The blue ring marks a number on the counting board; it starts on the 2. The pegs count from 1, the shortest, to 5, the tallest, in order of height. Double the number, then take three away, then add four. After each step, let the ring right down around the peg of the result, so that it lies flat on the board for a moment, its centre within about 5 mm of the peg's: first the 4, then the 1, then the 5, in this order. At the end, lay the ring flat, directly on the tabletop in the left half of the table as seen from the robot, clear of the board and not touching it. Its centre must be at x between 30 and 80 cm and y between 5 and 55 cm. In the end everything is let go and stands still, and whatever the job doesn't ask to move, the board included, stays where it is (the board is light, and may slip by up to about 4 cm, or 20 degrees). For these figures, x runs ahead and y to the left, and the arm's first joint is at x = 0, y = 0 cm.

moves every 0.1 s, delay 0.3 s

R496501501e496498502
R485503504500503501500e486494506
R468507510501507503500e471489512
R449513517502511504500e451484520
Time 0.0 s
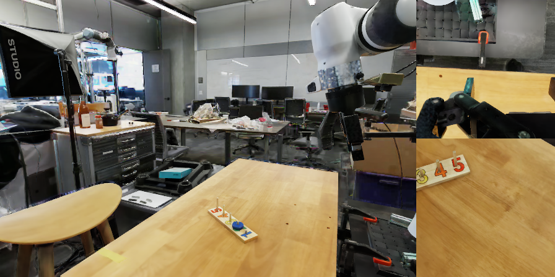C512 R590541383525596489457501410083e686440377

R432522526503515504500e431482528
R419533534503518503500e412483535
R410545540503521503500e397488540
R407558545504523503500e388497542
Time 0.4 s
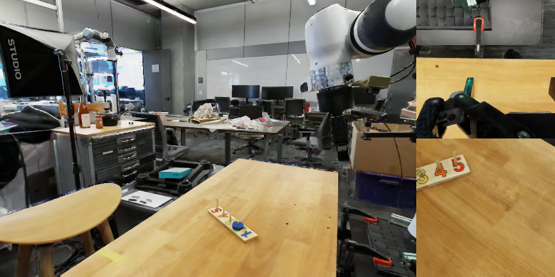C512 R579543386517598489450499413083e678437380

R408569549505524503500e384509541
R413578552506524503500e386520537
R422582552507522503500e393530532
R434580550508520502500e405536527
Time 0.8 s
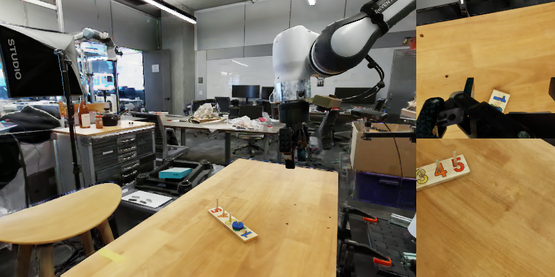C512 R553555399507599490433498426083e653435389

R447573544508517502500e420537522
R460560536507514502500e438534516
R472542525505510501500e458526510
R484523515503506500500e476515505
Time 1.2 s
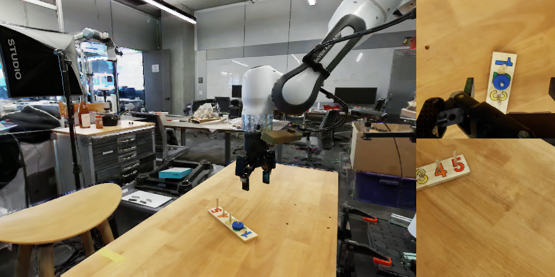C512 R533578414501600496419499442083e627442398

R491509507502503500500
R496501503
R499499502
R501499501
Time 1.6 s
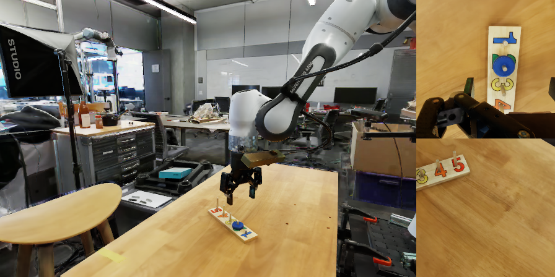C512 R526589420500600498415499448083e615448401

R503500501
R503500501
R503500501
R503500501
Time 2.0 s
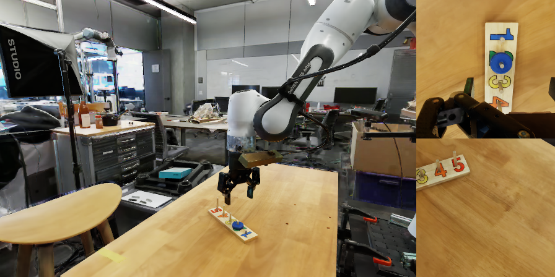C512 R525589420500600499415499448083e614449401

R503500501
R503500500
R502500499
R502500499
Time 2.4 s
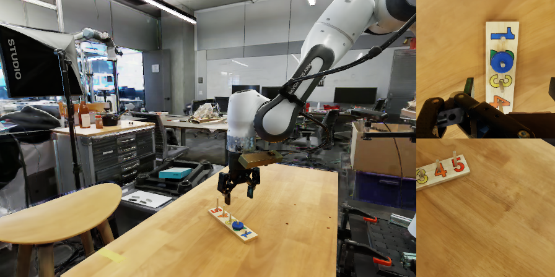C512 R526589421500600500414500449083e614449401

R502500499
hold
hold
hold
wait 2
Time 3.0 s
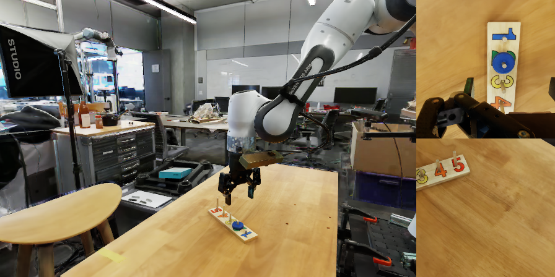C512 R526589421500600500414500449083e614449401

R500507500
R500514500
R499526500
R497535500
R496532500
R495532500
R493528500
R492525501
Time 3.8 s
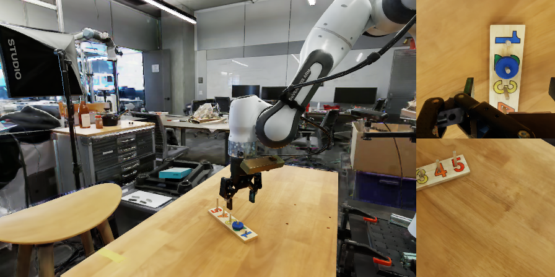C512 R527595420501600500414500449083e612451402

R492518501
R491517502
R491515502
R491515502
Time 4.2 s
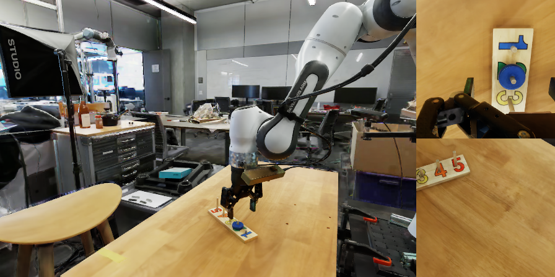C512 R528602420501600500414501448083e608454402

R491516502
R491516502
R491517502
R491514502
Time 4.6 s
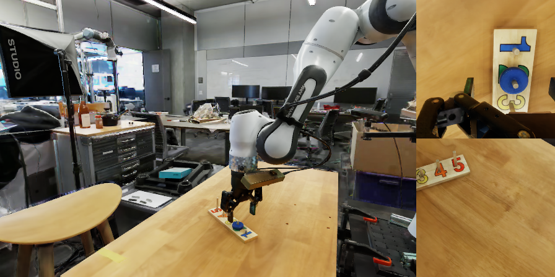C512 R528604420501600500414500448083e606455403

R491512501
R491509501
R492507501
R492506501
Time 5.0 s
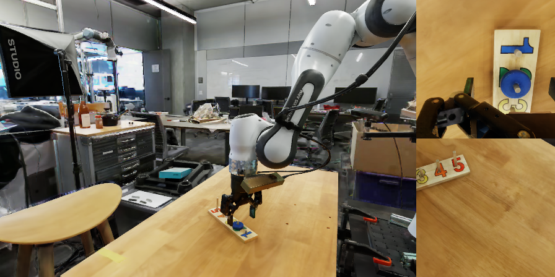C512 R528607420501600500414500448083e605457403

R492506502
R493506501
R495505501
R497503500
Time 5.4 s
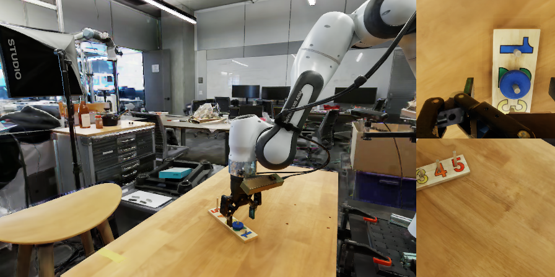C512 R527607420500600500414500448083e604458403

hold
hold
R501498500
R501498500
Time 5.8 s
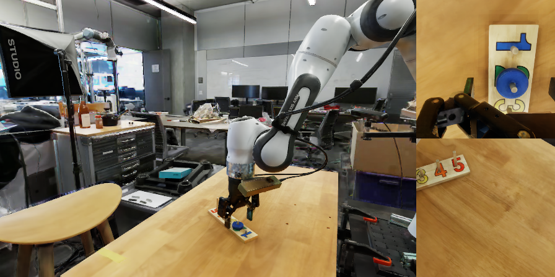C512 R526609421500600500414500448083e603459403

R502498500
R502498499
R502498499
R502498499
R502498499
R502498500
R501499500500500500460
R500500500500500500460
R500500500500500500460
R500500500500500500460
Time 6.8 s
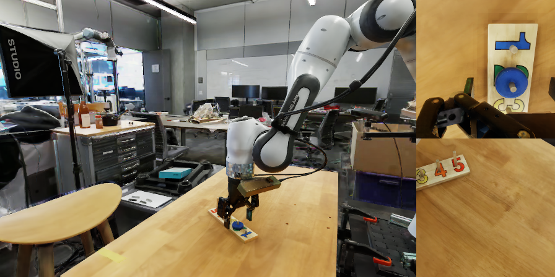C512 R525609421500600500414500448079e603459404

R500500500500500500460
R500501500500500500460
R500501500500500500460
R500501500500500500462
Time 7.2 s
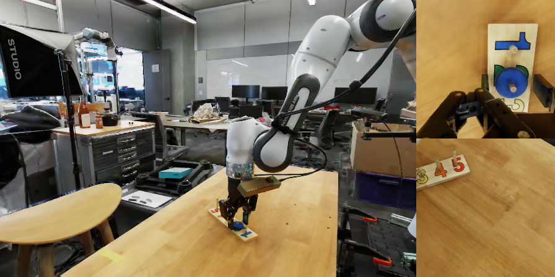C512 R525609421500600500414500448042e603459404

R500501500500500500462
R500501500500500500462
R505493499
R511486498
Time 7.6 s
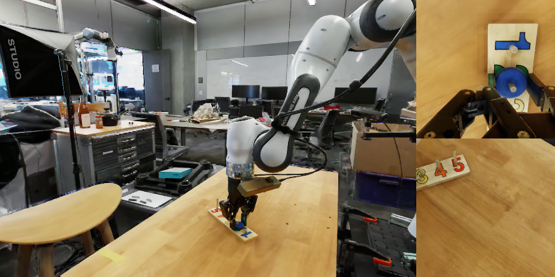C512 R525609421500600500414500449038e603459403

R511477498
R510469498
R506464502
R503461505
R496467517
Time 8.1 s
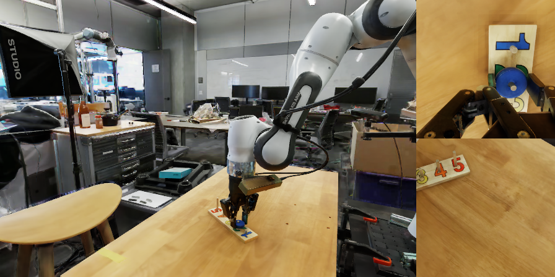C512 R526606420499600500414499449038e605457403

R489473528
R489483528
R485488533
R484492532499498497490
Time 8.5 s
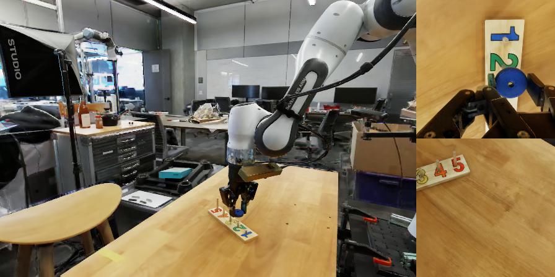C512 R524596423498600500414498449038e609453403

R485496526499498497490
R484501525499497498490
R485505522499497498490
R486507521499497498490
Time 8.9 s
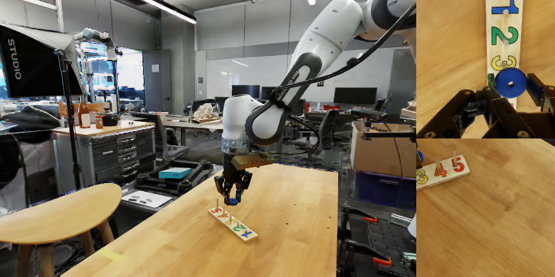C512 R520591431498600501413499450038e610453405

R490507516499498497490
R493510511499498497490
R495512508499498498490
R497514506499497498490
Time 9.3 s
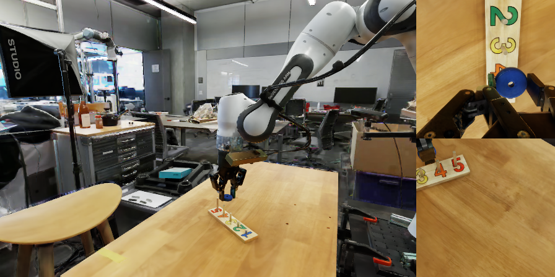C512 R517591436498600501413499450038e608455407

R497514506499497498490
R497511506499497499490
R496511506
R496511506
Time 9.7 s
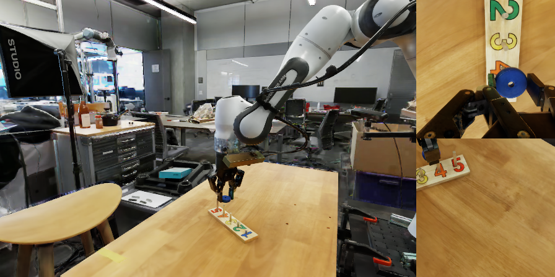C512 R516594436499600501413500450038e606457407

R496511506
R496509506
R496507506
R496505506
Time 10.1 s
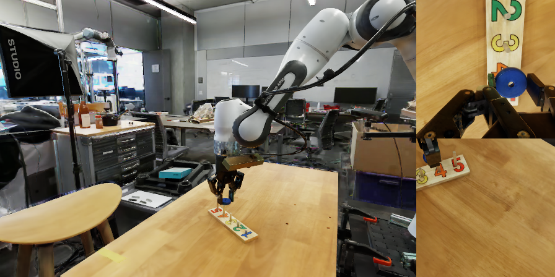C512 R516596436500600500413500450038e605458408

R496504506
R496504505
R497504503
R498503501
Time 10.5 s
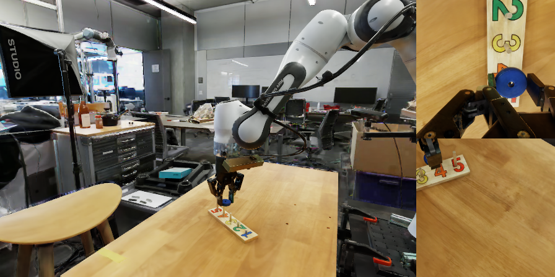C512 R516597437500600500414500449038e604459408

hold
R499500498
R500499498
R500498498
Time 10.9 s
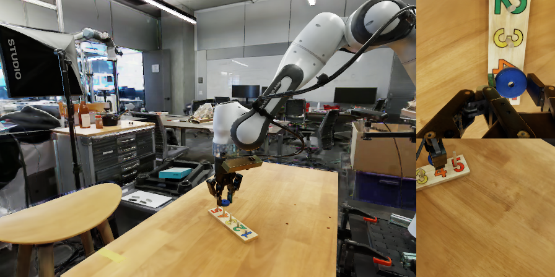C512 R515598439500600501415500448038e603460409

R501499498
R501499498
R501499498
R501499499
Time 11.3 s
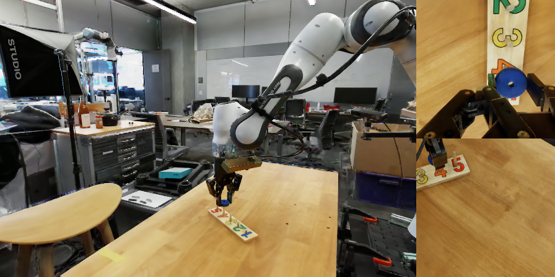C512 R515598438500600500415500448038e603460409

R501499499
R501499499
hold
R501500499
R501501499
R501502499
R501502499
R501503499
R501504499
R501505499
R501505499
R501506499
R500506499
R500507499
R500506499
R500505499
R500505500
R499504500
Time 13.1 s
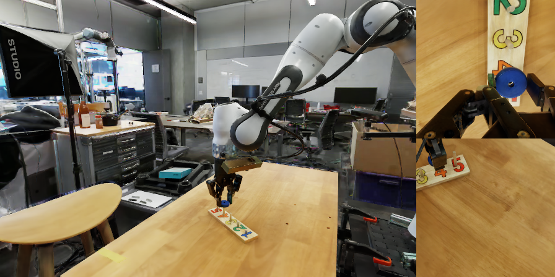C512 R515599438500600500414500448038e603461409

R500504500
R500503500
hold
hold
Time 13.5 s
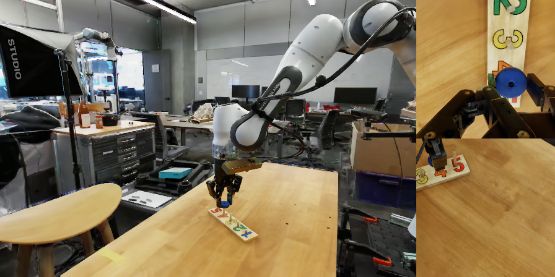C512 R515600438500600500415500448038e603461409

hold
hold
R500503500
R500508500
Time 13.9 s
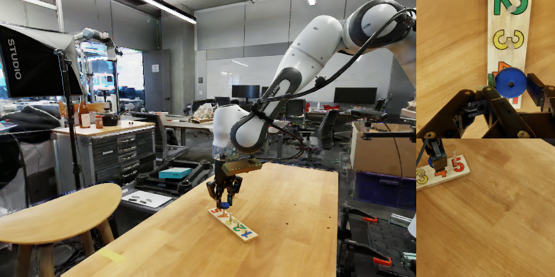C512 R515600438500600500414500448038e602461409

R500512500
R500515500
R499515500
R499514500
R498511500
R498510500
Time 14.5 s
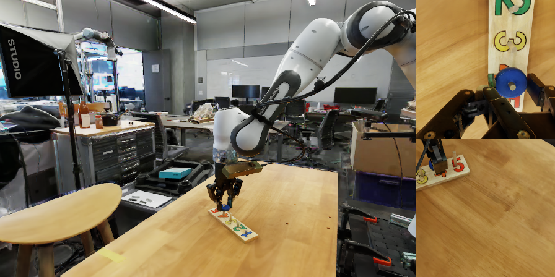C512 R516603438500600500414500448038e601463410

R497510500
R497510501
R496507501
R496505501
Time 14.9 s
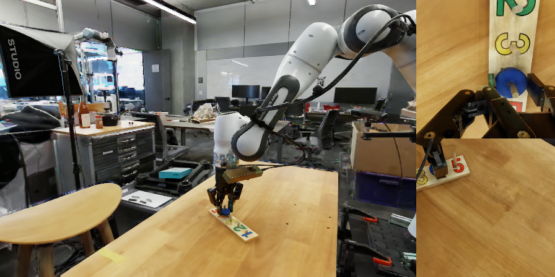C512 R516607438500600500415500448038e600464410

R496502501
R496501501
R496500501
R496500501
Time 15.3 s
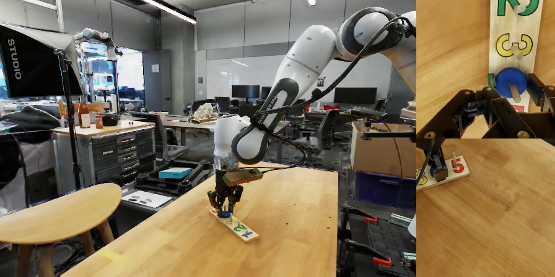C512 R516609438500600500415500448038e599465410

R497501501
R498501501
hold
hold
hold
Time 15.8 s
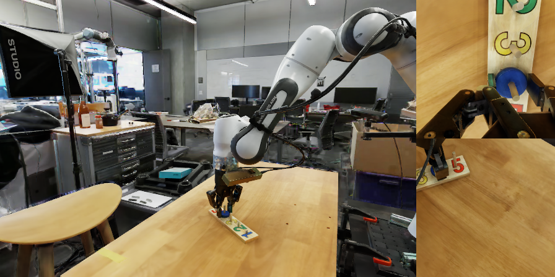C512 R515609438499600500414499448038e599466410

hold
hold
hold
R501500499500500499514
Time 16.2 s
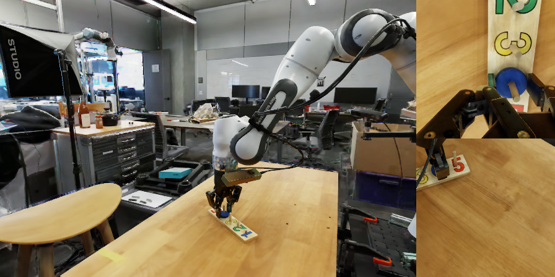C512 R515609438499600500415499448038e598466410

R501500499500500499510
R501500499500500499510
hold
hold
hold
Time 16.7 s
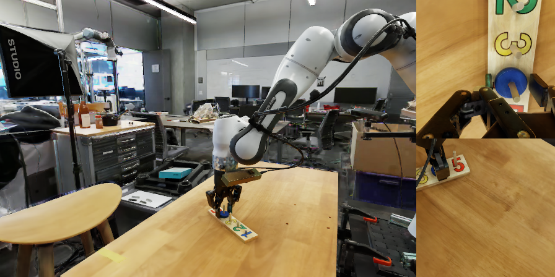C512 R515609438500600500415500448048e598466410

hold
hold
R500500501500501500460
R500500501500501500460
R500500501500501500460
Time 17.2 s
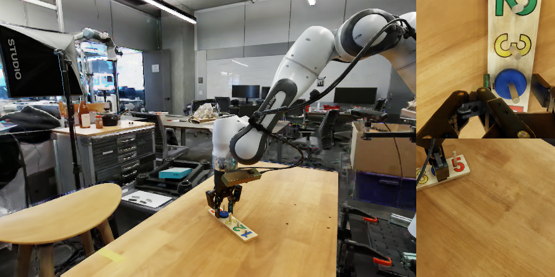C512 R515609438500600500415500448048e598466410

R501500501500501500462
R501500501500501500462
R501500501500501500462
R507493499
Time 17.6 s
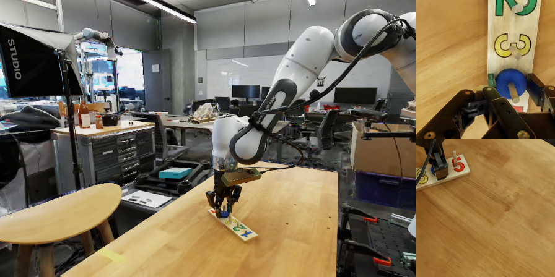C512 R515609438500600500415500448038e599466410

R514485497
R514476497
R514467496
R512461496
R511459497
R514461492
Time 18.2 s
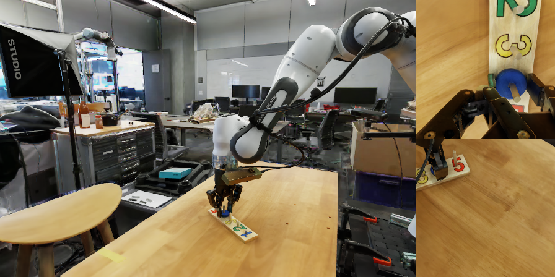C512 R516606438500600500414500448038e600464410

R516465487
R522478474
R527489463
R525495465
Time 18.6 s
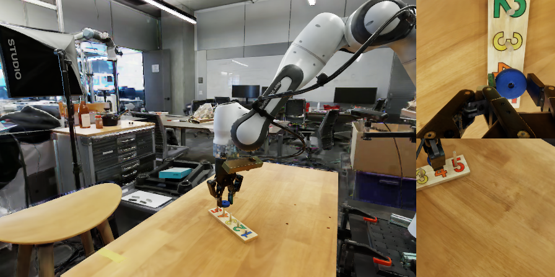C512 R516596437500600500414500448038e604459408

R525500462
R524501462
R520500470
R521500469
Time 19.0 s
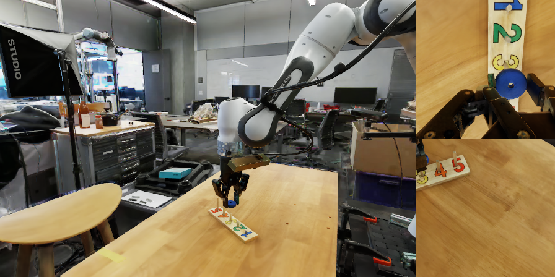C512 R521595428502600499414502449037e607455405

R519499471501500503490
R516498477501500503490
R515500479501499503490
R513502482501499503490
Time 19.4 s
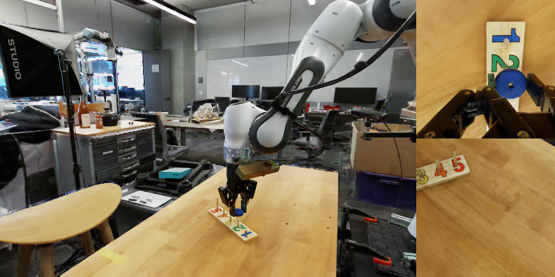C512 R526598419503600499414502449037e609453402

R511503484502499503490
R508500488502500503490
R506501492502500503490
R504502496502499503490
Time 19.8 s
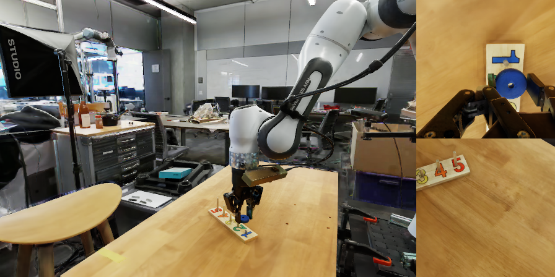C512 R529600414503600498414502449037e609453400

R503504499501499503490
R502506499501499503490
R501508499501499503490
R501510499501499503490
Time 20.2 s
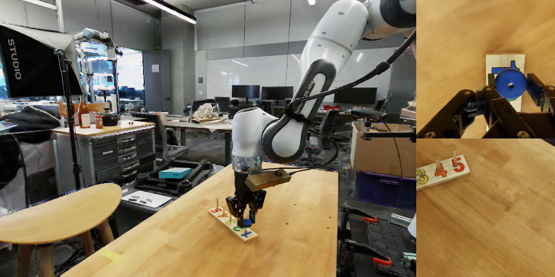C512 R531602412503600499414501449037e609453399

R500508499501499502490
R500505499
R499502500501499503490
R498499500501499503490
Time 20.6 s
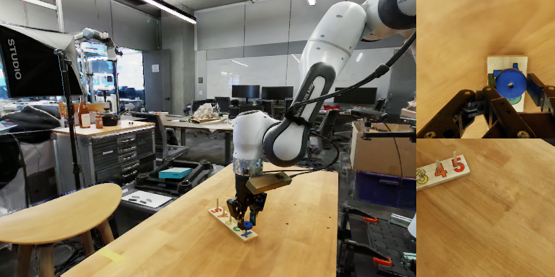C512 R531604412502600499414501449037e608454399

R498499500501499503490
hold
hold
R502499499
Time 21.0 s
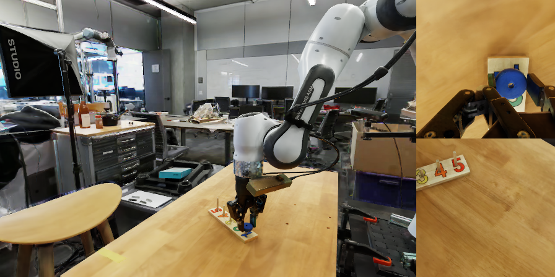C512 R531605412501600499414501449037e607454400

R502498500
R501498500
R501497501
R501497501
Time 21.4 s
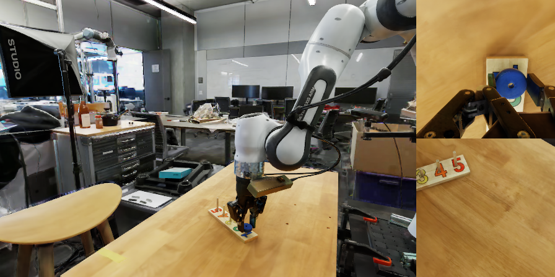C512 R531605411500600500414500448037e607454400

R500497501
R501498500
R501498499
hold
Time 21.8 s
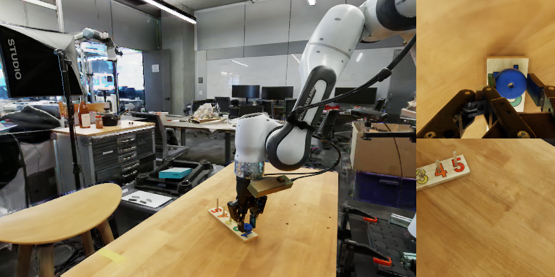C512 R531605412500600500414500449037e608454400

hold
hold
hold
hold
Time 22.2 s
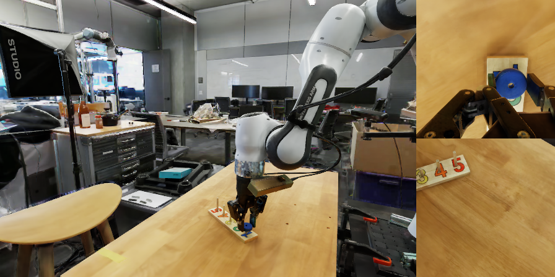C512 R531604411500600500414500449037e608454400

R500501500
R500502500
R500503500
R500503500
R500504501
R499505501
R499505501
R499506501
R499507501
R498507501
R498508501
R497508501
R497508501
R497508501
R497508501
R497507501
R496507501
R496505501
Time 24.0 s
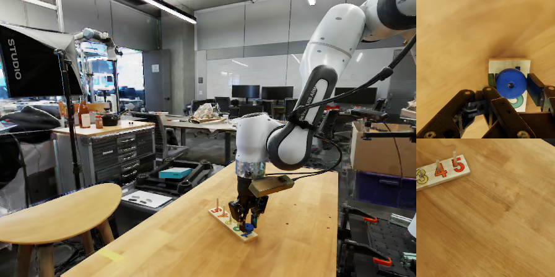C512 R532605411501600499414500449037e608454400

R496503501
R496503501
R497501501
R498499501
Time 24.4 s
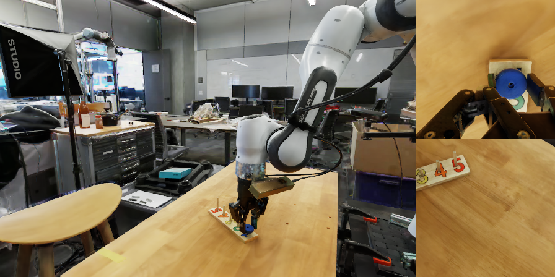C512 R532606411500600499414500449037e607454400

R499498501
R500498501
R501498500
R501498500
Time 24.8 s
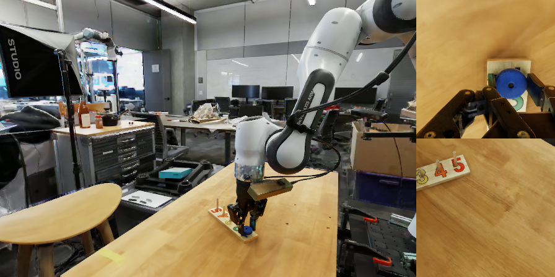C512 R531607411500600499414500449037e606455400

R502498500
R502498500
R502498500
R502498500
R502498500
R502501500
R502504500
R502505500
R502505500
R502505500
R502505500
R502505500
R501505500
R500504500
R499502500
hold
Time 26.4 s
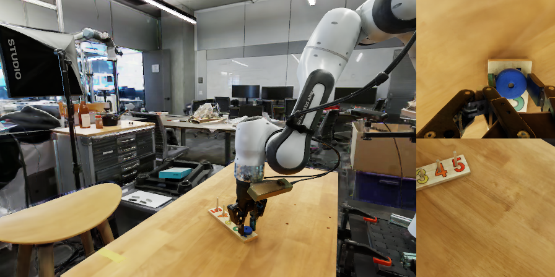C512 R531608412501600499414500449037e606456400

hold
hold
hold
hold
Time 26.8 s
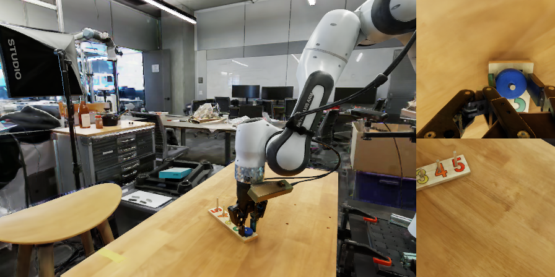C512 R531609412500600499414500449037e605456400

hold
R500500500500500500514
R500500500500500500510
R500500500500500500510
hold
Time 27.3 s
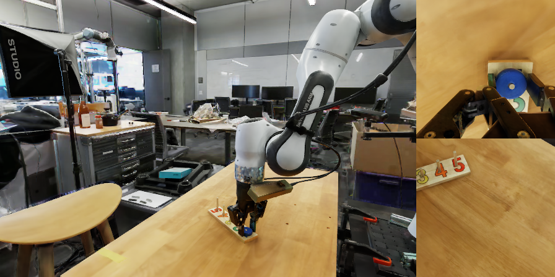C512 R531608412500600499414500449037e605456400

hold
hold
hold
hold
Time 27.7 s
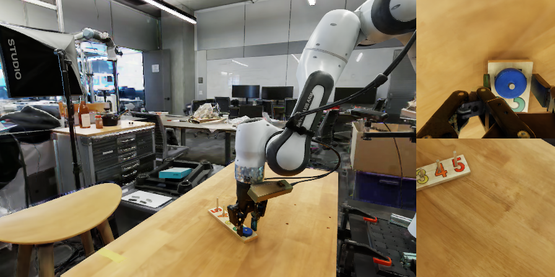C512 R531608412500600499414500449048e605456400

R500500500500500500460
R500500500500500500460
R500500500500500500460
R500500500500500500462
R500500500500500500462
R500500500500500500462
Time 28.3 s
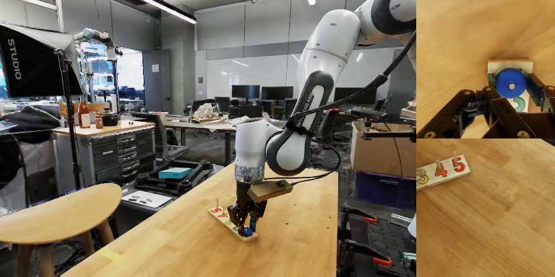C512 R531608412500600499414500449037e605456400

R505493499
R510485498
R510481498
R510477498
R509467498
R509459499
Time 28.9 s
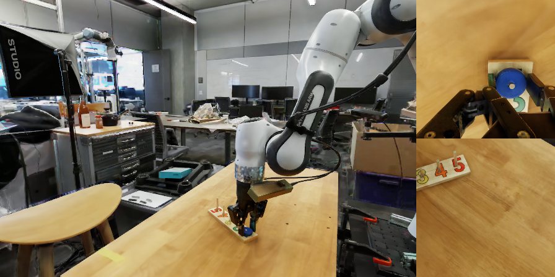C512 R531608412500600500414500449037e606455400

R501456511
R494455523
R487465534
R482476540
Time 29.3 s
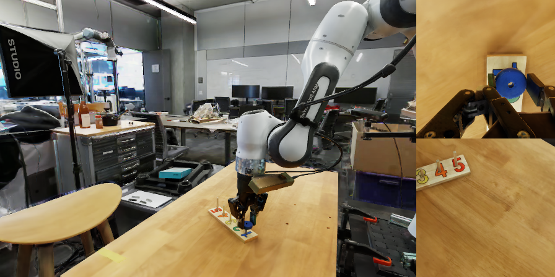C512 R531600412498600500414499449037e610452400

R479485543499498498490
R477492542499498497490
R474496541498498497490
R476499535498498497490
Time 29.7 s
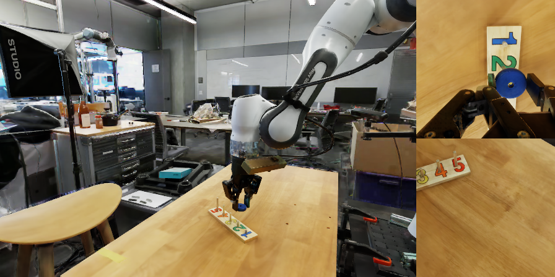C512 R526590423498600501414499450037e613450401

R475499536498498498490
R475499534498498498490
R480499527497499498490
R482501524497499498490
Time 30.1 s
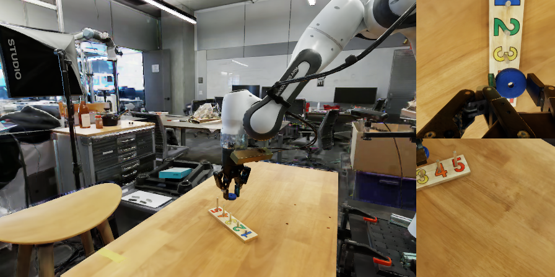C512 R519588435498600502414500450037e610453405

R484503520497499498490
R486504517497498498490
R490504512497498498490
R493507507497499498490
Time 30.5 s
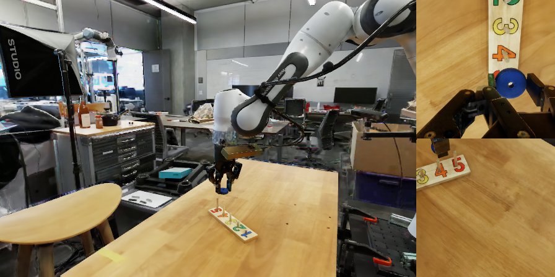C512 R513588443498600503414500450037e607456408

R496510504496499498490
R498511502496499498490
R498512502496499498490
R499509501496499498490
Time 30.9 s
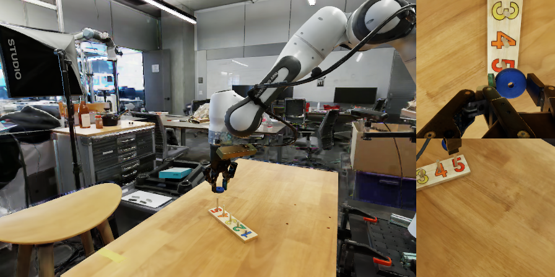C512 R511589446499600503414500449037e605459410

R499508500497499499490
R499508499497499499490
R499508499497499499490
R499506499497499500490
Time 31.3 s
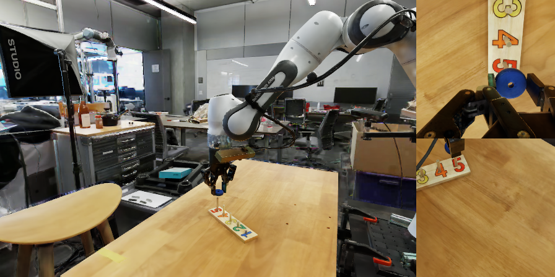C512 R510592447500600503414501449037e603461410

R498504499497499500490
R498502499497499500490
R498501499497499500490
R498501499497499500490
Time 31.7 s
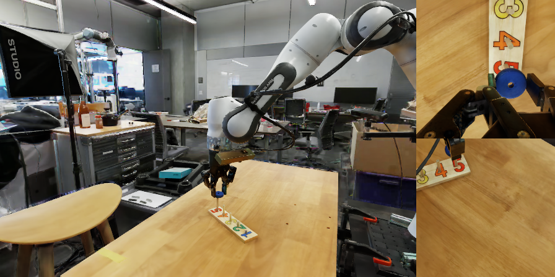C512 R511594447500600503414502449037e602462411

R498502499497499500490
R499502499497499500490
hold
hold
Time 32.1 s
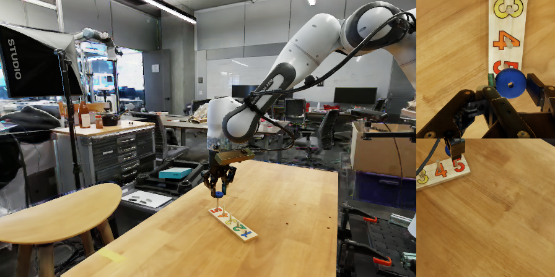C512 R510594447500600502414501449037e602462411

R500499497
R500499497
R501499498
hold
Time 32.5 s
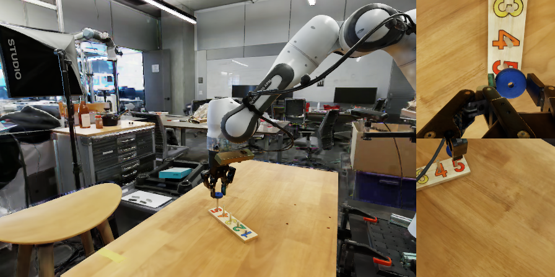C512 R510595447500600500414500448037e602463412

hold
hold
R501500501
R500501501
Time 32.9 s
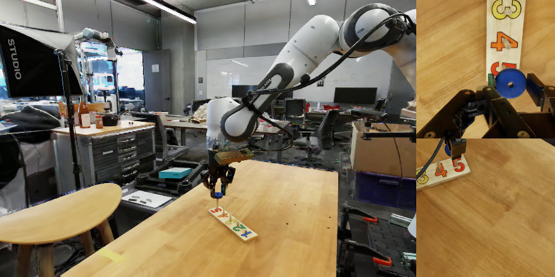C512 R510595447500600500414500448037e602463412

R500502501
R500503500
R500503500
R499504500
R499504500
R499504501
R498504501
R498503501
R498503501
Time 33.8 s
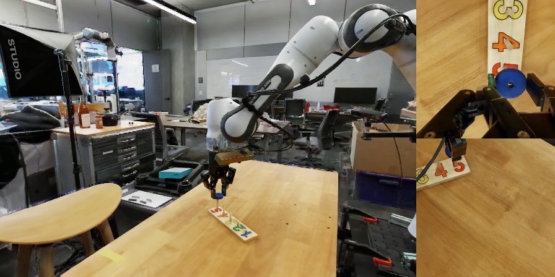C512 R511595447501600499414500448037e602463412

R497504501
R497503501
R497503501
R497502501
R497502501
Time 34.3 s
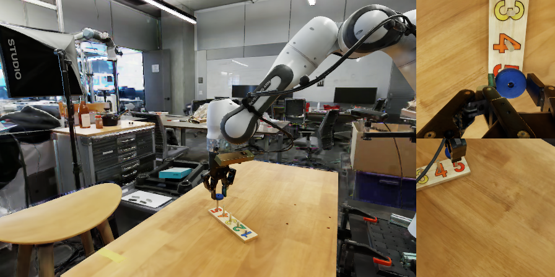C512 R511596447501600499414501448037e601463412

R497501501
R497501501
R497501501
R498501501
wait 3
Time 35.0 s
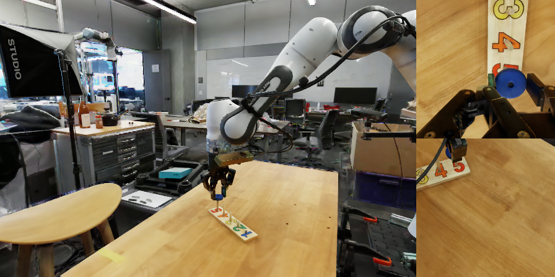C512 R510596447501600500414500448037e601464412

hold
hold
R501503500
R501507500
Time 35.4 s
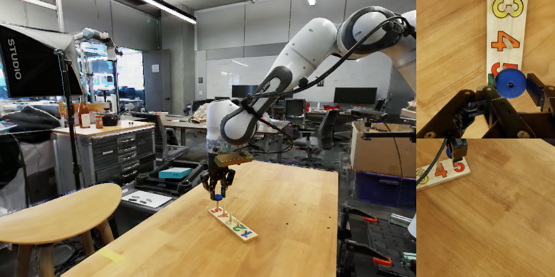C512 R510597447500600500414500448037e601464412

R501511500
R501514500
R500515500
R500514500
R499514500
R499513500
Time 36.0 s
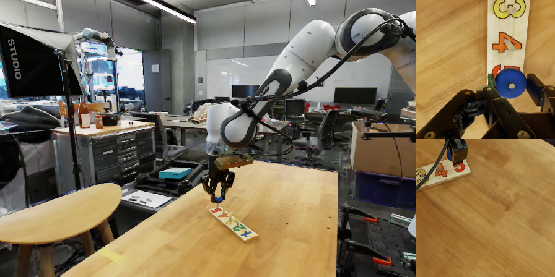C512 R510600447500600500414500448037e600466413

R498512500
R498511500
R498509500
R498509500
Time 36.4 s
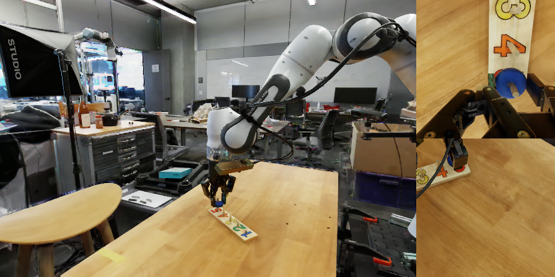C512 R510604447500600500414500448037e598468413

R498509500
R499509500
R499506499
R499504499
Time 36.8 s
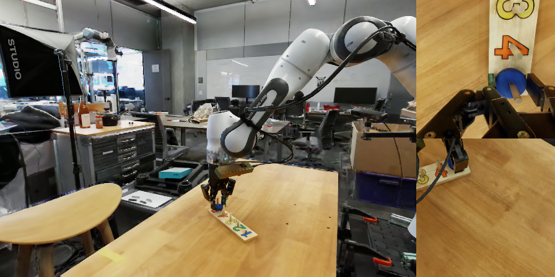C512 R510607447500600500414500448037e597469413

hold
hold
hold
R499500500500500500514
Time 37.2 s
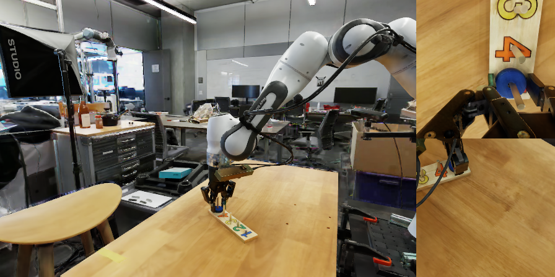C512 R510608447500600500414500448037e597470414

R499501500500500500510
R499501500500500500510
R500501500500500500505
hold
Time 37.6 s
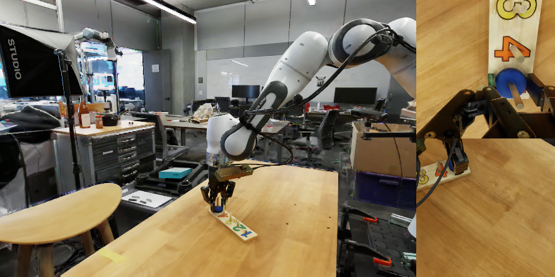C512 R510608447500600500414500448043e596470414

hold
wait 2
R500500500500500500460
R500500500500500500460
R500500500500500500460
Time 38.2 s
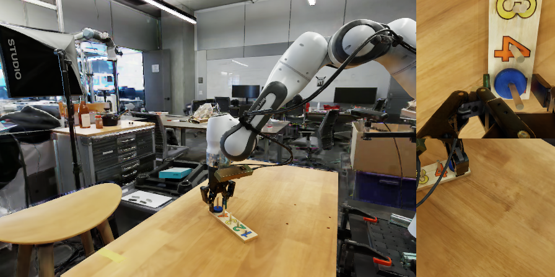C512 R510609447500600500414500448048e596470414

R500500500500500500462
R500500500500500500462
R500500500500500500462
R507493497
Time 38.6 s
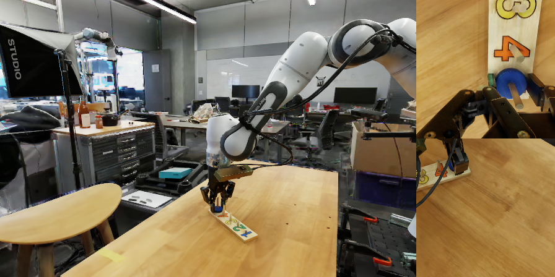C512 R510609447500600500414500448037e596470414

R514485495
R514473495
R514462495
R513453495
R514449495
R510452491
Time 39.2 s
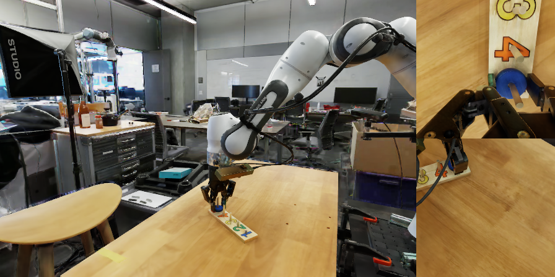C512 R510606447499600500414499448037e598468413

R505457487
R493471480499500497490
R482484474499500497490
R476493473500501497490
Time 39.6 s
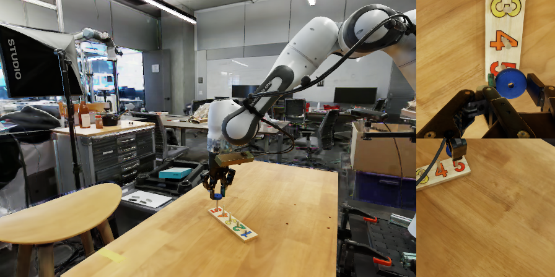C512 R509593447498600500414498448037e602463411

R470502473500502497490
R466510475501502497490
R467513479501502497490
R473525484501502497490
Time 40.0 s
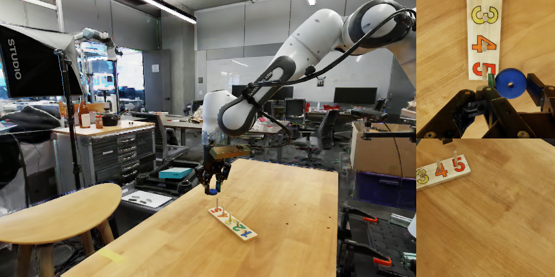C512 R503589439497600499415497447037e601463409

R480533490501502497490
R488531495501502497490
R493531499501502497490
R495527501502502498490
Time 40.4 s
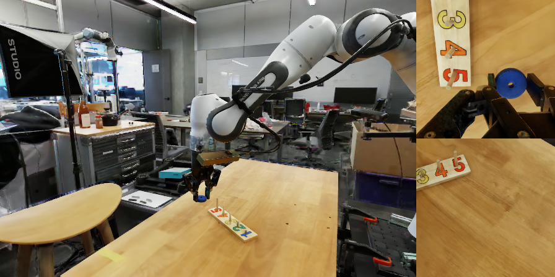C512 R494594432498600499415497447037e596469408

R496523501502502499490
R497516501
R497513501
R498511501
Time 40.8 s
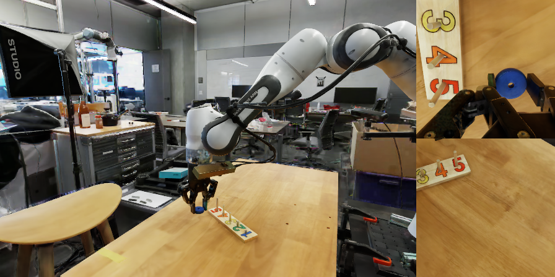C512 R493603432500600498415499447037e592475408

R498510501
R498510501
R499509501
R499509500
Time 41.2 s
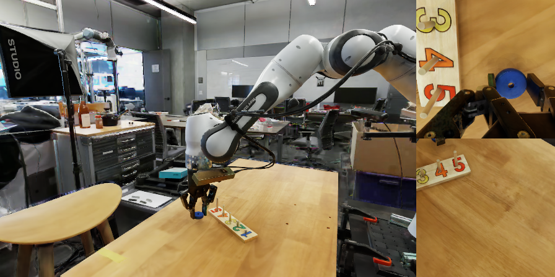C512 R493607432500600498415499447037e590478409

R499509500
R499508500
R499506500
R498503500
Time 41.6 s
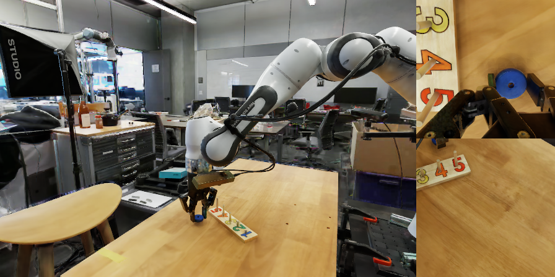C512 R493610432499600498415499447037e589480409

R498501500
hold
hold
hold
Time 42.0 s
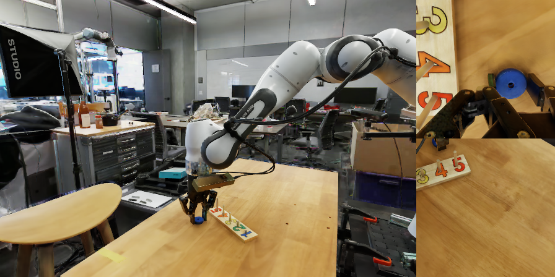C512 R492611432499600498415499447037e589481409

hold
hold
R501500503
R502500504502500499525
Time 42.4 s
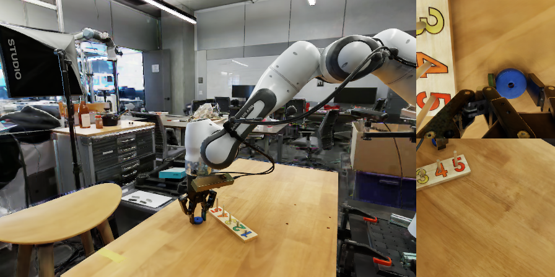C512 R492611431499600498414498449037e589481409

R502501504501500499525
R501501503501500499525
R501501501500500499518
R506493499500500499509
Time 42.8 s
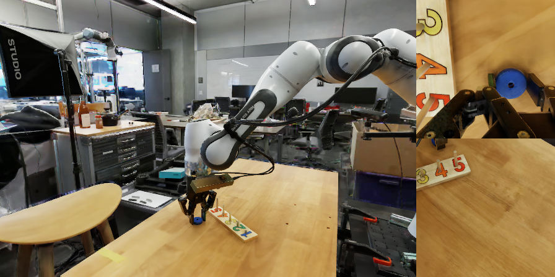C512 R492611432500600500414500449044e589481408

R511485497
R511470497
R511455497
R513446496
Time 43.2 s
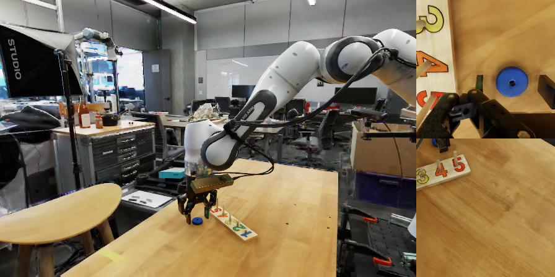C512 R492611432500600500414500449062e589480408

R514443496
R516448495
R516456495
R516471496
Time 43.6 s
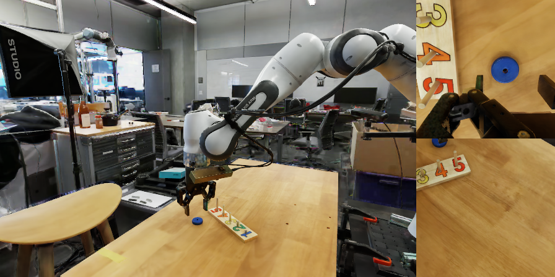C512 R491600433499600501414499449062e591475407

R516483496
R515492496
R514496496
R513496496
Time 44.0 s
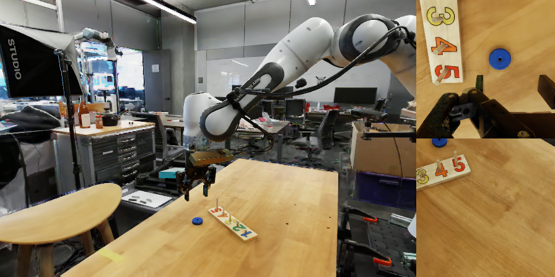C512 R491590433499600500414499449062e595470407

R512495497
R510495497
R508495498
R505496498
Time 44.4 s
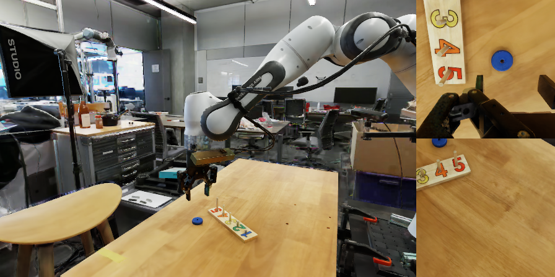C512 R493590432500600500414500449062e595469406

R502498499
hold
R498502500
R498502500
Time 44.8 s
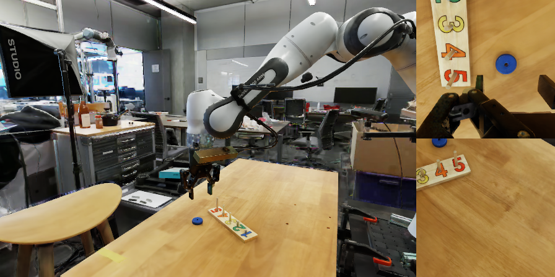C512 R495588432501600500414501449062e597467406

R498502501
R498502501
R498502501
R498502501
R498502501
R498502501
R498502501
R497502501
R497501501
R497501501
R497500501
R497500501
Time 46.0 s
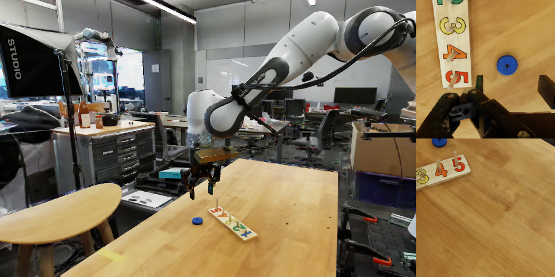C512 R495589431501600500414501449062e597467406

R498500501
hold
hold
hold
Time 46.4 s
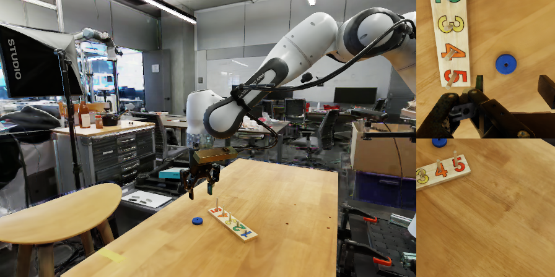C512 R495589432501600500414501449062e597467406

done
